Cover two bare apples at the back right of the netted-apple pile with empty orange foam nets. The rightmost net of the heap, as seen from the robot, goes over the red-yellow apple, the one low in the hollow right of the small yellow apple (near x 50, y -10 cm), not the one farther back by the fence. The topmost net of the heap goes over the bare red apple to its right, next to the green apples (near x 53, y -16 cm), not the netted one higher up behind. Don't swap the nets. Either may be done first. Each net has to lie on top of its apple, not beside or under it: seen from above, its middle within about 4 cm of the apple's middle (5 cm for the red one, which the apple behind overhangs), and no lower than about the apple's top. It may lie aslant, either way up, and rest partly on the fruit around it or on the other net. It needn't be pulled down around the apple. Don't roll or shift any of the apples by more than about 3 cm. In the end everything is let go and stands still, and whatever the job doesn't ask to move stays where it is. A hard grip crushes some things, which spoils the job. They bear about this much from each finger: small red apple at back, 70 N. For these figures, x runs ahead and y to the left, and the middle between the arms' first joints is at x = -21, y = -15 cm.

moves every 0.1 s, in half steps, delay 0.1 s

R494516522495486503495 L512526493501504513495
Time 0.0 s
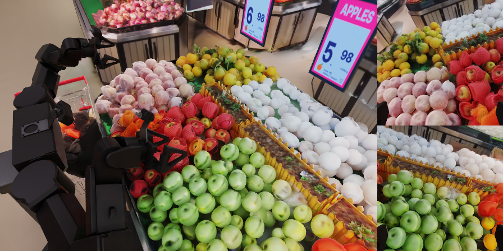C543 R494626363583536543554470421099e460637273 L423625497582534546537530412099e329637518

R485530543491474508495 L527556487499508528495
R492528527493484508490 L524546489497506523491
R492526530494482506490 L529550491498506524494
R486532545491472508492 L531560490499506531500e538476506
R494528531493482508500 L527548492498504524500e530474504
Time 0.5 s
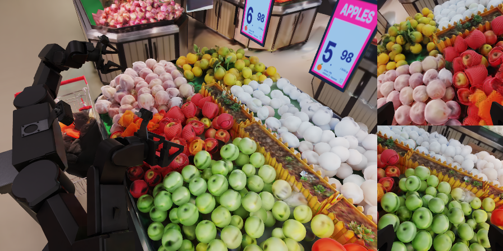C543 R491632371573542555568467435085e461637273 L427635495577548543527536411089e333637519

R496522534495482507500e509492509 L524538489499506523500
R489530545491474508500e513492511 L528548489499506528500
R494524531492484507500 L525544488497506523500
R493518533494482506500 L527546487497506523500e539470501
R489530545491474508500 L527562492497506531500e543464499
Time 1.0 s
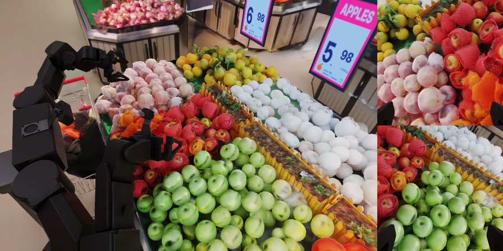C543 R488638380559549564580467451084e463637275 L433646492568562538514540410089e343632521

R496522534495482507500 L522538495501504522500
R494530535492482511500 L526536490500504521500
R489536543490474510500 L528550489500506530500
R496530534491482509500 L525540488499506523500e545464495
R497532536492482511500 L526546490498504524500e547458490
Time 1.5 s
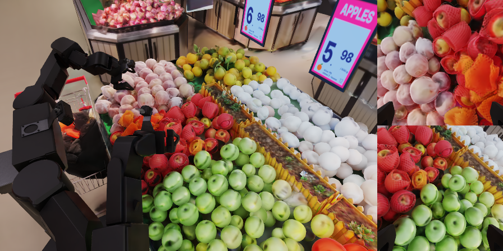C543 R485644389543556571590467471084e467638279 L439658489555576535499542409089e352628521

R490536544490474510500 L524548494502504529500
R494532535492482511500 L523536492500504521500
R494528538492482511500 L524542489499504523500
R489534543490474510500 L523562492498504533500e564466483
R496530534491482509500 L523554492499502526500e557458479
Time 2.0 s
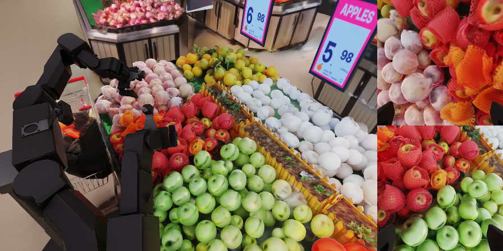C543 R482650397526563573595470491084e473639286 L443669486541585532486540410089e363622519

R495530537491484509500 L523538496505504522500
R490534540491476509500 L525542495504504523500
R494530538492482511500 L520544495500500521500
R494530538491484509500 L517556490498502522500e560474476
R492528534492480507500 L511560496499502523500e556472473
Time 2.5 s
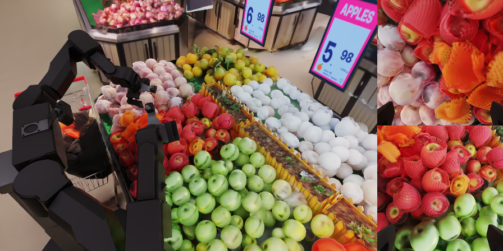C543 R479657406510569572596475511084e480640295 L449680483526592530474537411089e377617515

R494530538491480509500 L515550503507502521500
R495528532491486509500 L519534496502502512500
R499520523495490507500 L510536501500500512500
R498518517495492507500 L504540500500500512500e533500489
R500516516495494507500 L503534498500500512500e531496485
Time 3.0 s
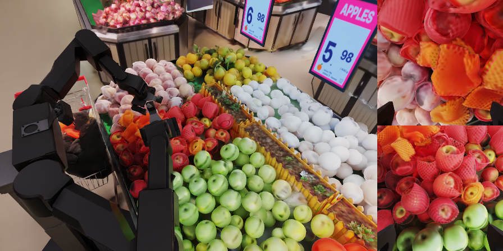C543 R477662412497572569594479526084e485641302 L452690483515594531467534412089e387615512

R497514515496494505500 L502522499501500511500
R496514514496494505500 L504516500501498506500
R497514511496494505500 L503518501501498506500
R498512513496494505500 L501524497499500507500
R498512513497494504500 L502526499499498507500
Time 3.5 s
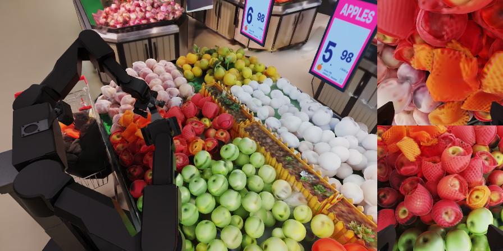C543 R476664415492574567593482531084e486642306 L453694482511594531464533413089e391615510

R498510508 L500520500499498507500
R500508504 L499512498
R500506504 L497508499
R500506504 L497508499
R499506503 L497508499
R499506503 L497508499
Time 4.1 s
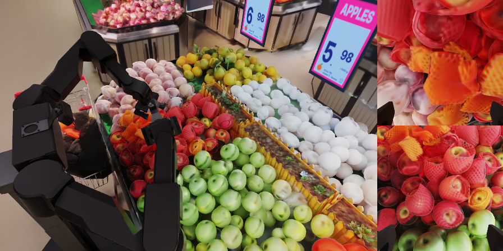C543 R476665416490574567593482533084e487642307 L453696482510595531464532413089e393616510

R499504503 L497506499
L497506499
hold
hold
hold
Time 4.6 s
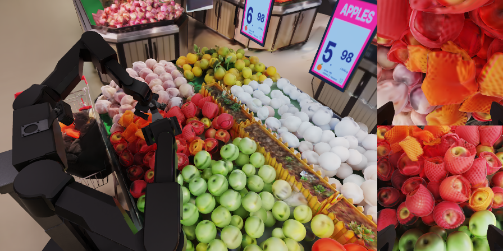C543 R476665416490574566593483533084e487643309 L453697482508595531463532412089e394617509

hold
R493516520497492502500 L497528506
R487532539493484504500 L495558512500498500500
R488530541494488506500 L492558514
R491530542494488506500 L494554515
R491536546493482504500 L505554518e505552513
R491542553491480505500 L500560516502498499500e504560516
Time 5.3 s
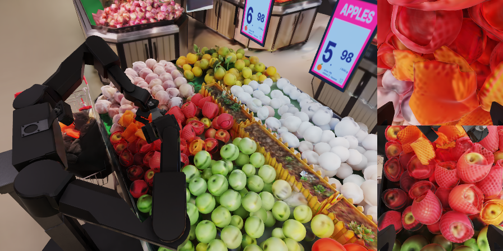C543 R472671424478576561588489546084e491645319 L452709484508595531464532412089e396623510

R490540552491480505500 L496554509
R499530539493482504500 L507520512
R504524532491484505500 L508508514
R502518524491484505500 L503504510e488522511
R503514521491482505500 L503500510e485520511
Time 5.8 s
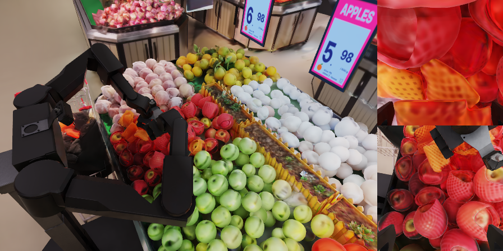C543 R469680434463579549578497563084e494647334 L452719485507595531463531412089e398632512

R507506512495490503500 L500502509
R512500509 L500500509
R509494500 L499500510499496498495
R506494499 L499500510499496498495
R508494498 L500500509499498498490
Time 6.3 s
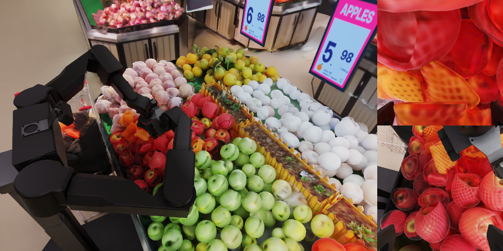C543 R468682436458579544573501568084e495648341 L452719485507595531463531412085e398634512

R505494497 L499498507499498498490
R503496498 L502494503501498497490
L503494501502500499490
R502496499 L502496499500502500490
L502498499500502500495
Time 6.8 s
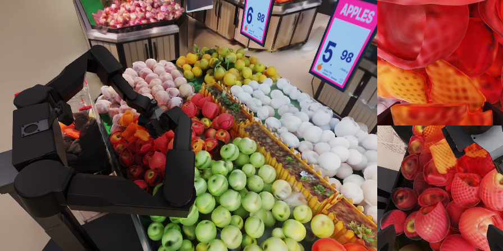C543 R468682436458580544573501568084e495648341 L452720486507595531465531412075e397634513

L503496501500500500495
L501478502500500500495
L503458501500500500505
R492508514500498500500 L503434510496492493500
R482522529500494500500 L507418517491486484500
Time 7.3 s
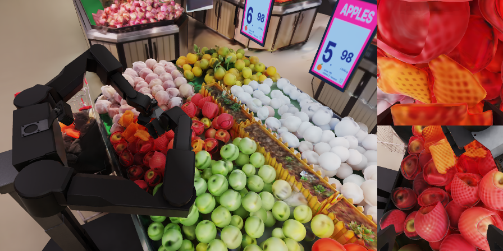C543 R469681436458580544573501568084e495648341 L452716486506595530465531411075e395633513

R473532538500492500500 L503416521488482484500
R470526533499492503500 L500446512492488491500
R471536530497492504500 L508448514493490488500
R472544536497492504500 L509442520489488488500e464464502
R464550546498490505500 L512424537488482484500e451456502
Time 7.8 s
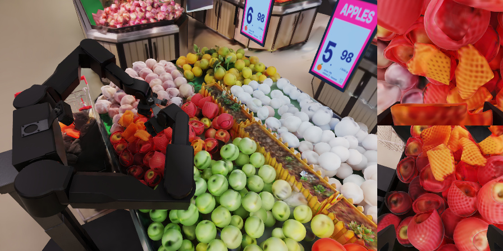C543 R466684443459580543570498571084e495649348 L453702490512597523480525405075e385627516

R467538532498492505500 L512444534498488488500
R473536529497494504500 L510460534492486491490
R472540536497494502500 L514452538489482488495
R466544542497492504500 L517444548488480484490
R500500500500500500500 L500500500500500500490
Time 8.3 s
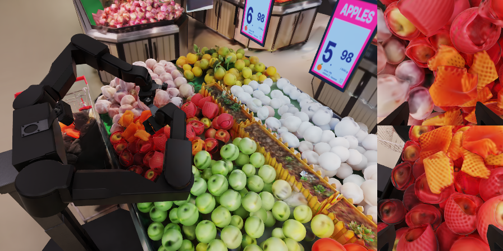C543 R460691451456580540566498575084e494653356 L455690498519597518494519402060e377622517

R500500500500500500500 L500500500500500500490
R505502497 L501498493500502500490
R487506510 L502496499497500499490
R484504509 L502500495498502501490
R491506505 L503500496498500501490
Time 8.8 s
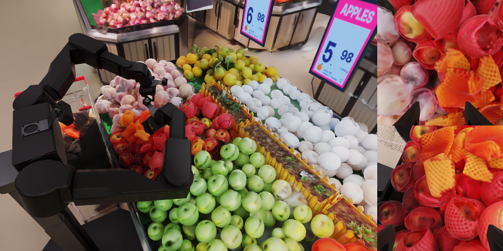C543 R460692451456580539565499576084e493654359 L456688500521596518497519402040e375622517

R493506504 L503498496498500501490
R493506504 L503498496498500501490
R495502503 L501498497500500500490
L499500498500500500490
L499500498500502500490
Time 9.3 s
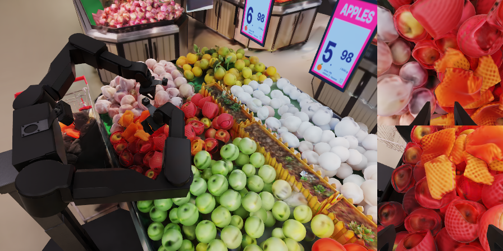C543 R459692452456581539565498576084e493654359 L456689500520596517497518402020e375622517

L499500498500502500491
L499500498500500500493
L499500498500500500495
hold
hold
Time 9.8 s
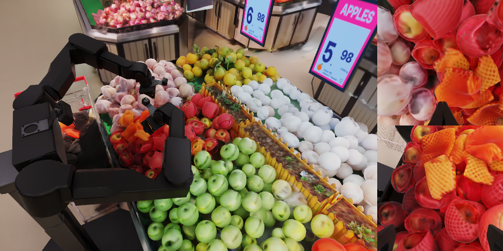C543 R459692452456581539565498576084e493654359 L456689500520596517497518402000e375622518

hold
hold
L491510496498508505540
L478520494498514508540
L472526495497514511540
L463534500496514514540
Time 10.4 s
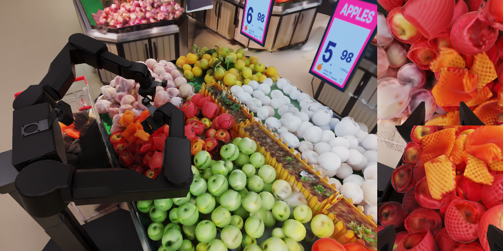C543 R459692452456581539565498576084e493654359 L455689498520597514489517402037e375622518

L462534498496516514540e488500502
L461536496496516514540e489500501
L473524501499508510526
L482512501498506505512
L481514499498510505500
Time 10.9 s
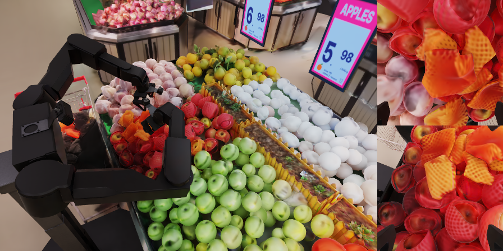C543 R459692452455581539565499576084e493654359 L448696497512599509475512404098e373623518

L476518502499510507500
L481514506500504504500
L483514503500504504500
L482516501498506505500
L482520501499506507500
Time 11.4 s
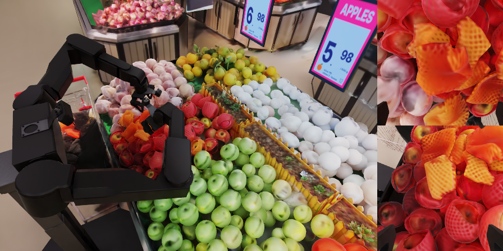C543 R459692452455581539565499576084e493654359 L446698496509599507468510406099e372623518

L481520504499506507500
L480520502499506507500
L483518507
L486516508
L490514506
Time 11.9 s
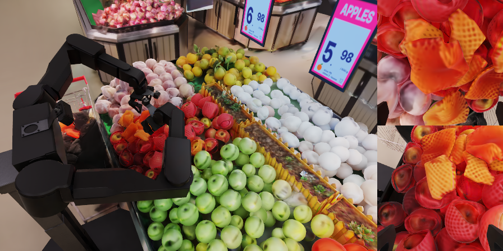C543 R459692452455581539565499576084e493654359 L444699495507600505464508407099e371623519

L490514506
L490514506
L490514506
L493510504
L497506502
hold
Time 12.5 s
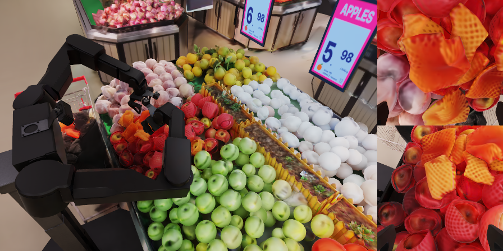C543 R459692452455581539565499576084e493654359 L443700496506600506464508407099e371624519

hold
hold
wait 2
L498530505502500499500
L499558510504498500500
L491558505
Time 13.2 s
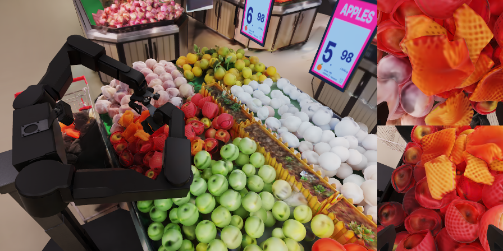C543 R459692452455581539565499576084e493654359 L443704497507599508464510407099e371625519

L497556504e513538507
L508558507e513544507
L504560495
L504542495
L509520492
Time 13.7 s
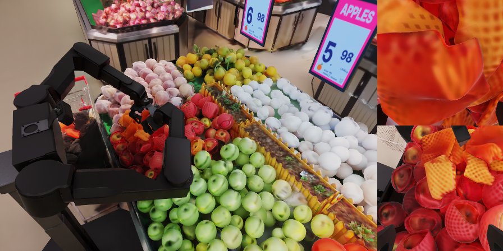C543 R459692452455581539565499576084e493654359 L440720497504600508465509407099e374634521

L508516493
L511506496e505520502
L511504496e504520503
L513498495
L515492498
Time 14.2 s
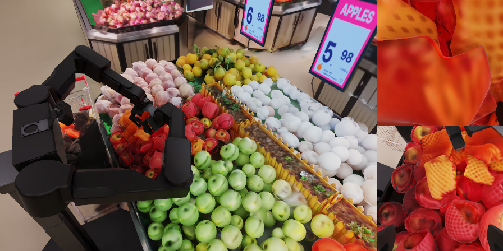C543 R459692452455581539565499576084e493654359 L439724497504600508464509407099e374638521

L516490500503500496495
L513492499503500496495
L511494499501500497490
L508496498500500500490
L506496499500500500490
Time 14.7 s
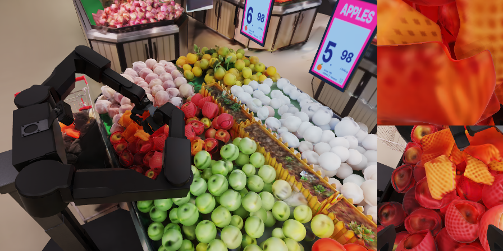C543 R459692452455581539565499576084e493654359 L440723497505600508465510407089e374638521

L505498497500500500490
L503498498499500498490
L501498497500500500490
L500498500500500500490
L501498497500502500495
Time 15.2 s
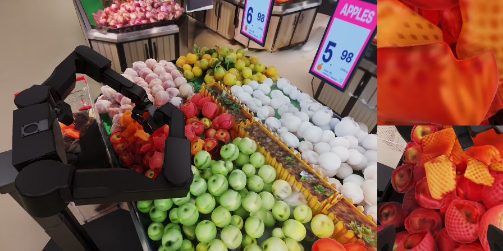C543 R459692452455581539565499576084e493654359 L441723497505600509465510407082e375638521

L499500498500500500495
L499486498500500500495
L499472498500500500505
L501452502
L503438505
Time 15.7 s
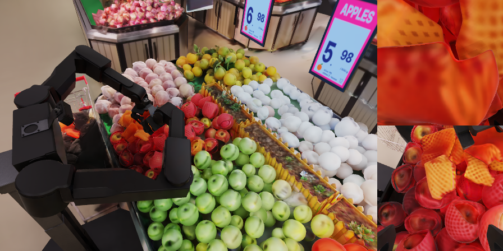C543 R459692452455581539565499576084e493654359 L441721497503600509465510407082e375637521

L502456503
L497482506
L491496505
L491498505
L490498506
L491498505
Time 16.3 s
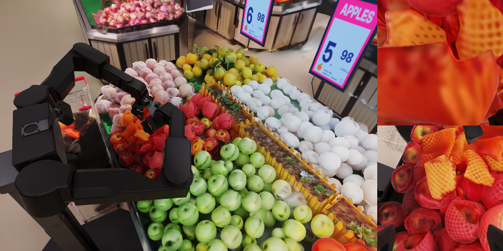C543 R459692452455581539565499576084e493654359 L442715497505599509464510407082e374634521

L493498504
L498498501
hold
hold
hold
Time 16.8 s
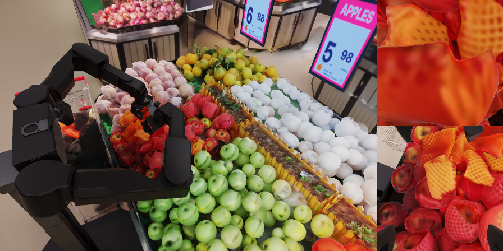C543 R459692452455581539565499576084e493654360 L441714497505599509465510407082e372634521

hold
R493508508500496500500 L503470505495488491500
R486516517500492500500 L506440510491476484500
R489516518 L508446514494482485500
R489516518498496501500 L517450514495486487500
R492518518500496500500 L520446512493480488500
R487522521500494500500 L526434522496478484500
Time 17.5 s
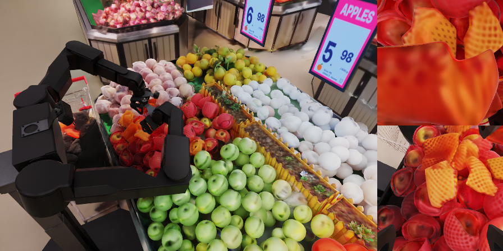C543 R456694455453580537561498579084e492656364 L442704499512599503480506402082e366632521

R484524520498494501500 L531434526496478484500e486474496
R488522520498494501500 L534440529492478486500e494474494
R490520519 L538440536496478484500
R490520519500494500500 L542450534494474485500
R490518515500492500500 L542450527492476486500
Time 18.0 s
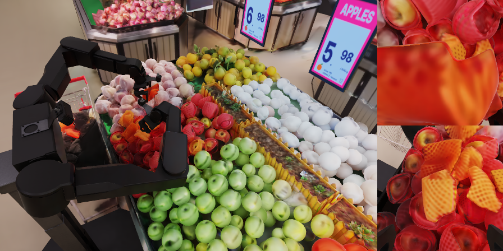C543 R452699460450580534556499583084e490659371 L449689504523597500500500400082e362627521

R494516515 L542450527497480486500
R499512510497496499500 L541458520497482486500
R500510504 L536470512495484487500
R501506506500498500500 L532474512496486489500
R499502503500496500500 L527478508495488491500
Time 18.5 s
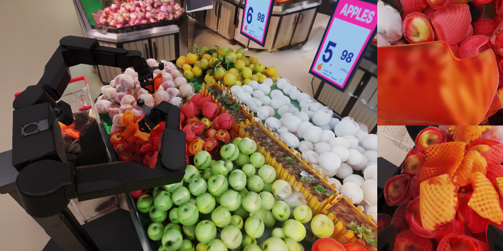C543 R450701463448580531551499586084e488660376 L455681510534594500518494402082e362626520

R502504503 L524482505499492494500
R502502503 L523486503499492494500
L523486503497488490500
L523484503496488489500
L520488503495488491500
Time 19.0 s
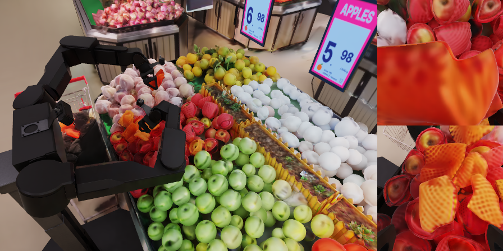C543 R450702464448580531550499586084e488660377 L458677512540592501527489404082e362626520

L516494500494490494500
L513498499498494497500
L511500499
L510504497
L509504495
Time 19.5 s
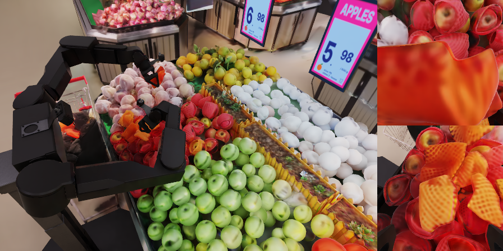C543 R450702463448580531550500586084e488660377 L460675513544590502533486407082e362626520

L509504495
L509504495
L509504495
L506506499
L501506502
L499504503
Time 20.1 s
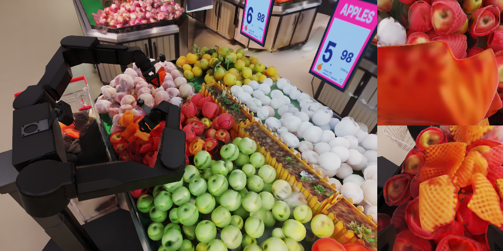C543 R450702463448580531550500586084e488660377 L461675512544590501532486406082e363626520

hold
hold
R490528503500498500500
R481556506
R476552506
R470552508498496505500
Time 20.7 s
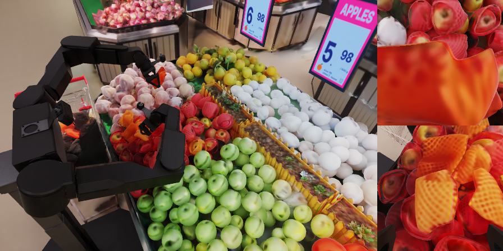C543 R449708464449581530550499587084e487663378 L461675512544590501532486407082e363626520

R476554511
R475554512
R473552506
R483530507
R491514508
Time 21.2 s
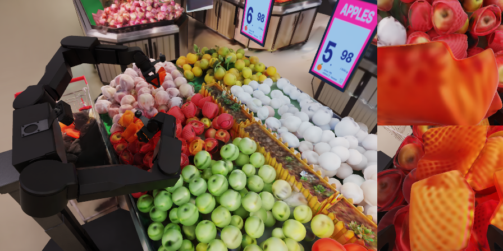C543 R445721465448581528548500588084e483673380 L461675512544590501533486407082e363626520

R492508507
R491506505
R490504503
R492502502
R492500502501500502495
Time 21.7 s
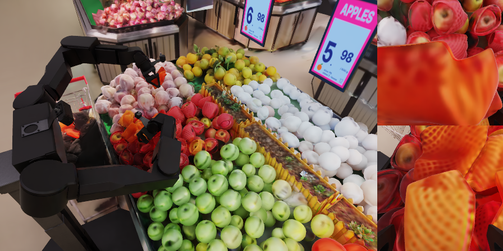C543 R445722466448581528549500587084e483674381 L461675512544590501533486407082e363626520

R492500502501500502495
R492500502501498502490
R492500502501498502490
R497500502500500500490
R495502498500500500490
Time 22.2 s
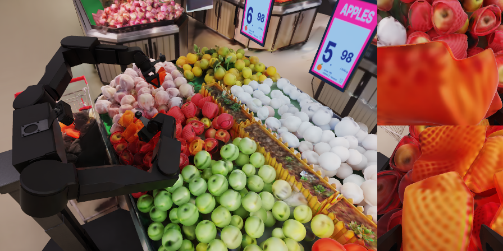C543 R445722466448581529549500587069e482674381 L461675512544590501533486407082e363626520

R494502497501498502490
R493500495501496502490
R493500495498496501490
R502502499499502498490
R500500500500500500490
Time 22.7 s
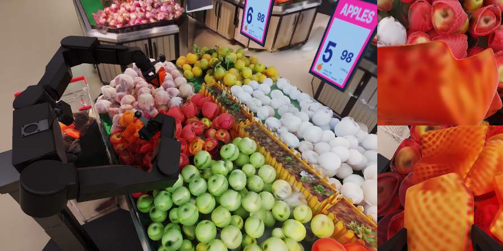C543 R444722466447580529549500587054e482675381 L461675512544590501533486407082e363626520

R502500499500500500490
R504500500499502498495
R504500500500502500495
R504480500500500500495
R503460501500500500505
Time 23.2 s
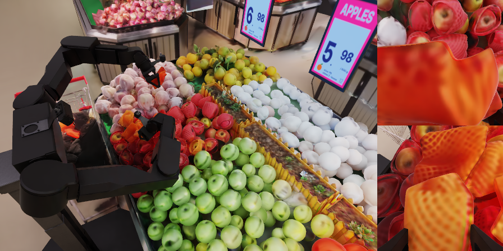C543 R443722466447579529548500587052e483674381 L461675512544590501533486407082e363626520

R514426497502508495500
R529396495505516488500
R551398485509520483500
R557414484507522484500
R561436486507524487500
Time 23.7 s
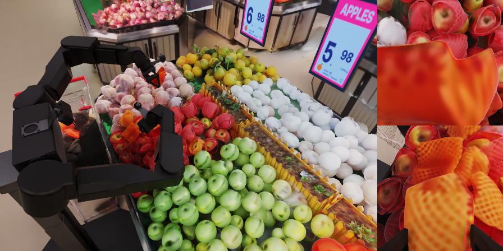C543 R448707465455582535559498581052e487665376 L461675512544590501533486407082e363626520

R570444493508526486500
R556460494508520489500
R562468493507520487500
R571468497506524485500
R569466496506522485500
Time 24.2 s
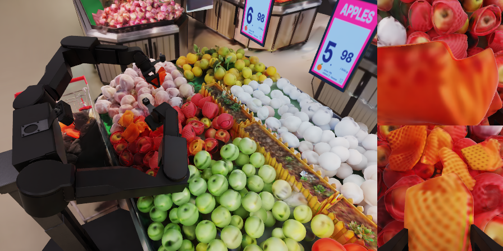C543 R461700463470584545573490567052e491660367 L461675512544590501533486407082e363626520

R572464494506524485500
R575466495507526484500
R566468495507522487500
R570470498507524487500
R577472503507528484500
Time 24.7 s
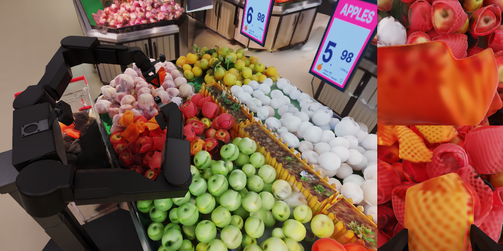C543 R477697462488585552584481550052e492658361 L461675512544590501533486407082e363626520

R562476500507522487500
R567482501507524487500
R579488506507530484500
R558490505503522489500
R560500505503524489500
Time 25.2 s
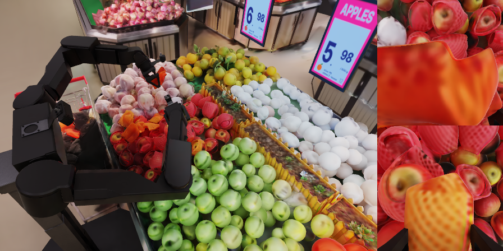C543 R491696464509583555590470531052e493658359 L461675512544590501533486407082e363626520

R573504512507530487500
R555504508504522491500
R550514511502520492500
R555522520503524489500
R544524517502518495500
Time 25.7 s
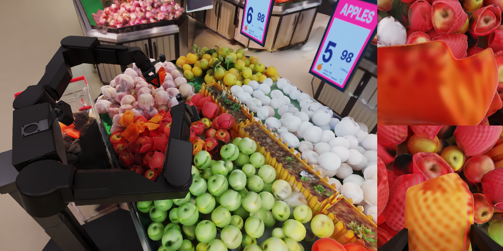C543 R506696466529578555591459510052e493658361 L461675512544590501533486407082e363626520

R543532515501514497500
R554532518502516495500
R555536517500518496500
R543534515501514497500
R535528513501510497500
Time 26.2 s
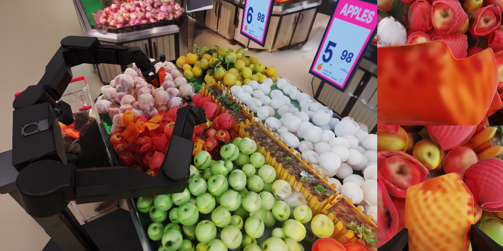C543 R517702470539576552589455498052e491660367 L461675512544590501533486407082e363626520

R530522508499508498500
R524518507499506498500
R520514507499506498500
R516514505
R515514506501504497500
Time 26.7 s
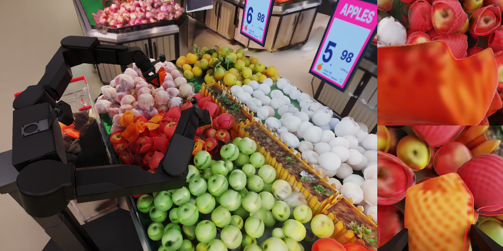C543 R523706472543575550589454494052e490661371 L461675512544590501533486407082e363626520

R516514505
R514516504
R512510505500504500500
R506506503
R504504503
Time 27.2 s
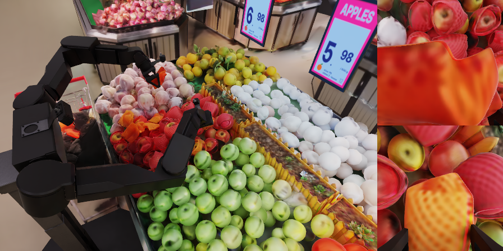C543 R525708473544575550588453492052e489661373 L461675512544590501533486407082e363626520

R501504502
hold
hold
hold
hold
hold
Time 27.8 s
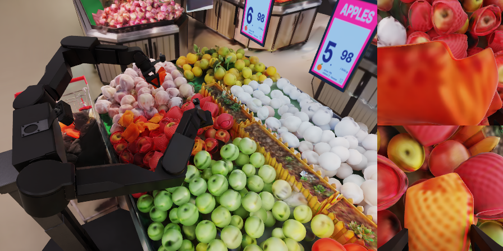C543 R525709473544575550588453492052e488661374 L461675512544590501533486407082e363626520

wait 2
R509524509496502500500 L502500499501498497500
R516548516494502501500 L503500498500494496500
R519566522491502500500 L505502493499494494500
R523570517491504500500 L508502489499494494500
R526558506494506501500 L509504483499494494500
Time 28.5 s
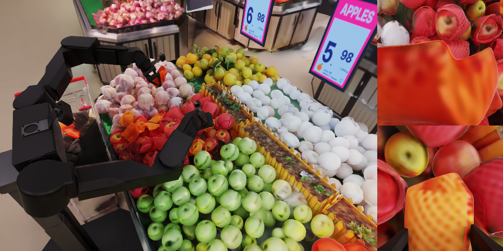C543 R527717478544576548588453493052e485663381 L462675514547588504537485408082e364626520

R522542499496506500500 L512502484499494494500
R519530494 L515502478499496494500
R512522498 L519502476499496494500
R507514501 L522504474499496494500
R503510501 L522504474499496494500
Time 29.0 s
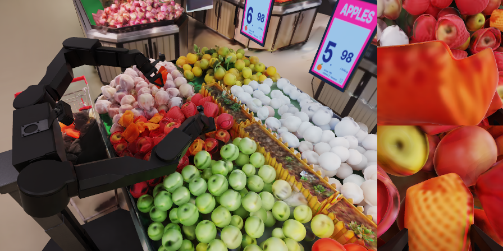C543 R531725479545577545588453492052e481665388 L465675513551585508544482412082e365628520

R503506498 L524504473500496496500
R503504496 L524504473500496496500
R501502497498500501514 L527504471499496494500
R500502500500498500512 L527506474499496494500
R500500500500498500508 L528506473497496495500
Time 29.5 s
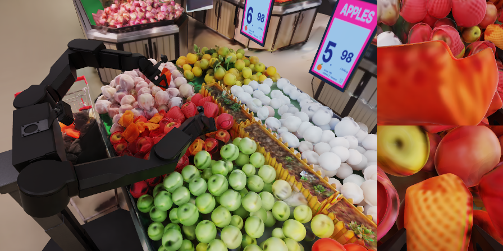C543 R531726479545577545588453492059e481665389 L470676510555582513550480416082e371629520

L530504472497496495500
R495482491 L533504473499496494500
R488466486 L534504474499494494500
R478444478 L531506478500494496500
R480434463 L529504479500496496500
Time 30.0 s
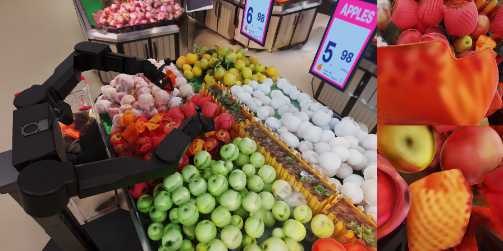C543 R528725477545578543588453494063e482665386 L477678506559579515553476419082e378632519

R479434466507498501500 L524504482498496497500e528522496
R481426470509496500500 L525504484498496497500e528526496
R482420469510496501500 L531504485499496494500
R492416465511498499500 L528502484500496496500
R509414458512500498500 L534502474500496496500
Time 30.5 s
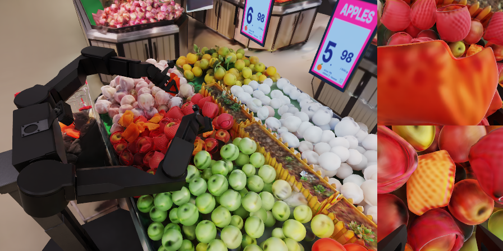C543 R524714467544578544589454492063e489664370 L482679503561578517556474421082e385637518

R508418457512498500500 L541504463
R512416452512500500500 L549508452499500498500
R511434471511500499500 L533504468
R511434471511500499500 L531508469499498498500
R511432462512500500500 L537512468
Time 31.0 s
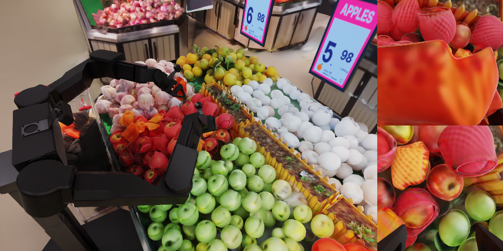C543 R527702457544576548589456488063e493660356 L491680496562576519557473422082e395639514

R515416453513500499500 L550520449499500498500
R522430458510502497500 L536512454
R516432463510502497500 L531514465497498499500
R506432462512500500500 L536514471
R508418457513498499500 L546524456
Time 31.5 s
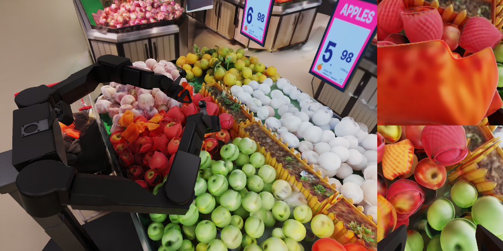C543 R529691448544573553589458484063e494657346 L499683489563575520558472424082e405643510

R520430457510502497500 L536518457500500500500
R519432460510504497500 L531518465
R508432461510500501500 L534520470501496497500
R509416454513500499500 L540528461
R520426457511502496500 L531520462
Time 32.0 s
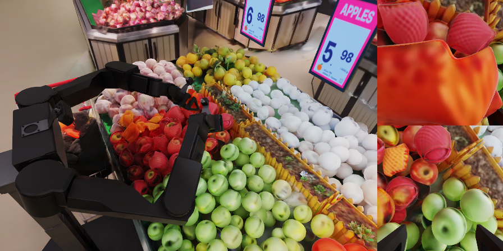C543 R531680439543570557590461481063e494653336 L507689480563575521560471425082e414648503

R515432457510502497500 L529516470501498497500
R509434458509500500500 L531518478502494495500
R509418451512500498500 L535530464
R515428457510504497500 L526524465
R513432458510502497500 L525516475
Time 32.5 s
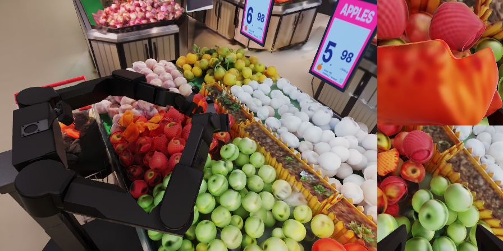C543 R535668429544567560590462476063e493649326 L514695472564574521560470426082e422654496

R507432459512500500500 L527516483503496496500
R510422453512502498500 L527526474
R515430453510504497500 L520522466
R505454476505500497500 L520516475501498497500
R495472496 L522514483500496496500
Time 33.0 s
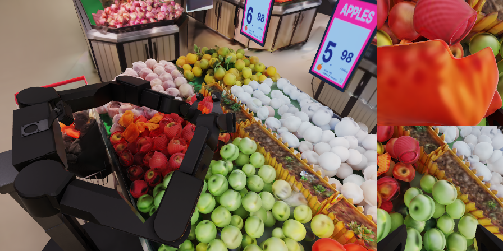C543 R538658420545564563589465472063e491646318 L519700467564573522561469427081e427658490

R497478499 L521522477
R497478499 L517518477500498500500
R499478498 L512506489
R497478499 L510504490
R497482499 L509506492501498497500
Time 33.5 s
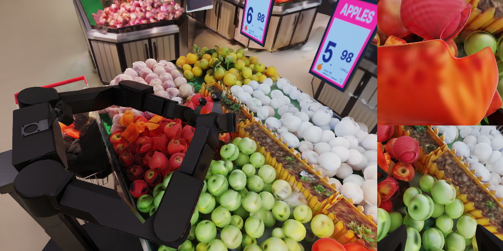C543 R538657419545563563589464473063e491646317 L523704463564573523562468428081e430661486

R497488499 L509510488
R497494499 L511510482
R498496501 L512506484501498497500
L512504489
L506504490
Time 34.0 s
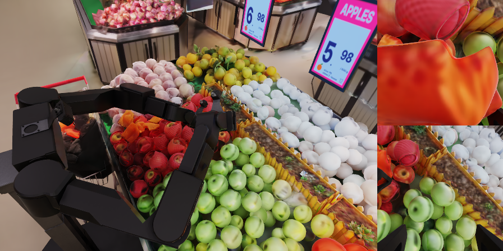C543 R537656420545563564589464473063e491645317 L525706461565572524562467429081e431663483

L503500496
L503496496
L503496496
L503496496
L502498495
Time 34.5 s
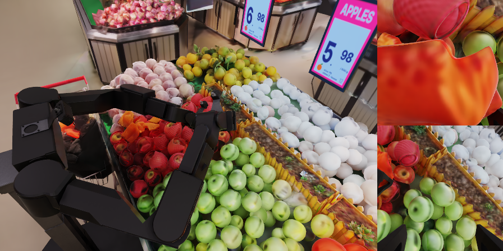C543 R537656420545563564589464473063e491645317 L525706461565572524563467429081e431664483

L503498496
hold
hold
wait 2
L521520509
L541540516
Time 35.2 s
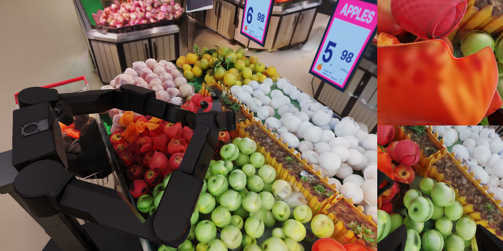C543 R537656420545563564589464473063e491645317 L526706461566571524562467429081e432664482

L527540519
L523548524503496505500
L536552528
L523542521505496504500
L509538520503494505500
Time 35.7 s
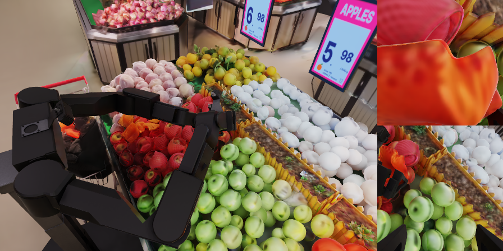C543 R537656420545563564589464473063e491645317 L536714464567571523561466429081e436665476

L510532517
L509530516
L506528510
L504520507
L501514506
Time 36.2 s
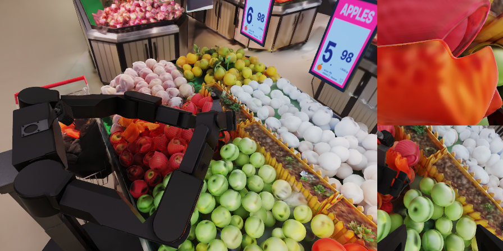C543 R537656420545563564589464473063e491645317 L539719466566571525563466430081e437666472

L498510505
L497510504
L497510504502500503514
L497508502502500503513
L497506502503502501509
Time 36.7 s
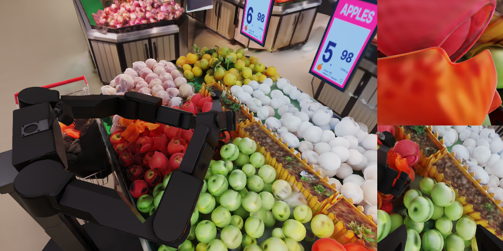C543 R537656420545563564589464473063e491645317 L539720466565571525563467430089e438666470

hold
L497504502
hold
L491484496
L483468494
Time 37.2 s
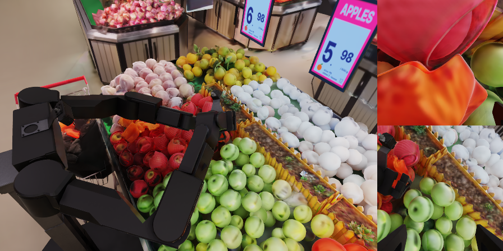C543 R537656420545563564589464473063e491645317 L539721466565572525563468429093e438666471

L472448491
L465432494
L465422487
L470410483496502493500
L470408480498502492500
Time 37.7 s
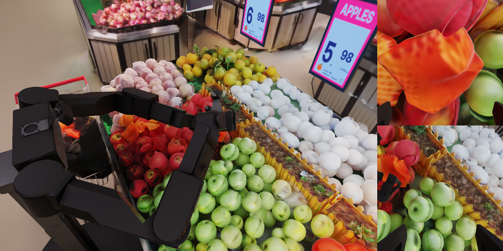C543 R537656420545563564589464473063e491645317 L529713463563573527564471429093e434665478

L467414482499504494500
L482438489497504495500
L498458501497502495500
L503478505
L502484508
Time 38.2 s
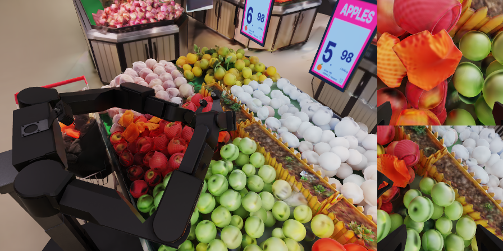C543 R537656420545563564589464473063e491645317 L524703460565572525562469428093e432662483

L503482510
L503482510
L504482511
L500490509
L499498503
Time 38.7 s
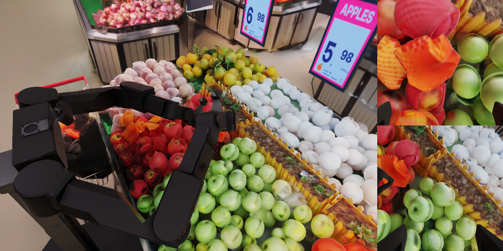C543 R537656420545563564589464473063e491645317 L524701460565572525562468429093e432661483

hold
hold
hold
hold
hold
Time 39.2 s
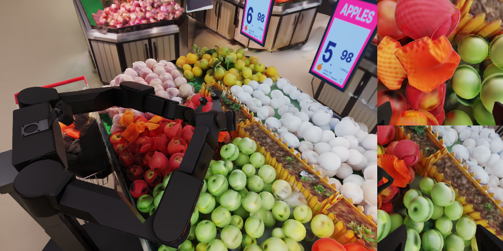C543 R537656420545563564589464473063e491645317 L524700461565572525563468429093e432660483

hold
hold
hold
hold
hold
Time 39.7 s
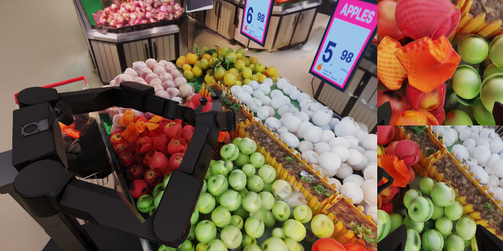C543 R537656420545563564589464473063e491645317 L524700461565572525563468429093e432660483

hold
hold
hold
hold
hold
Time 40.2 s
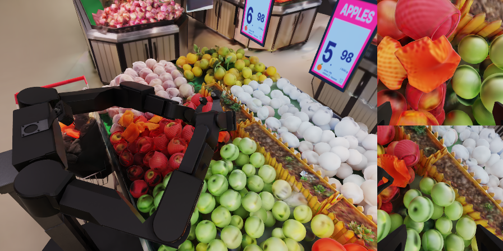C543 R537656420545563564589464473063e491645317 L524700461565572525563468429093e432660483

done
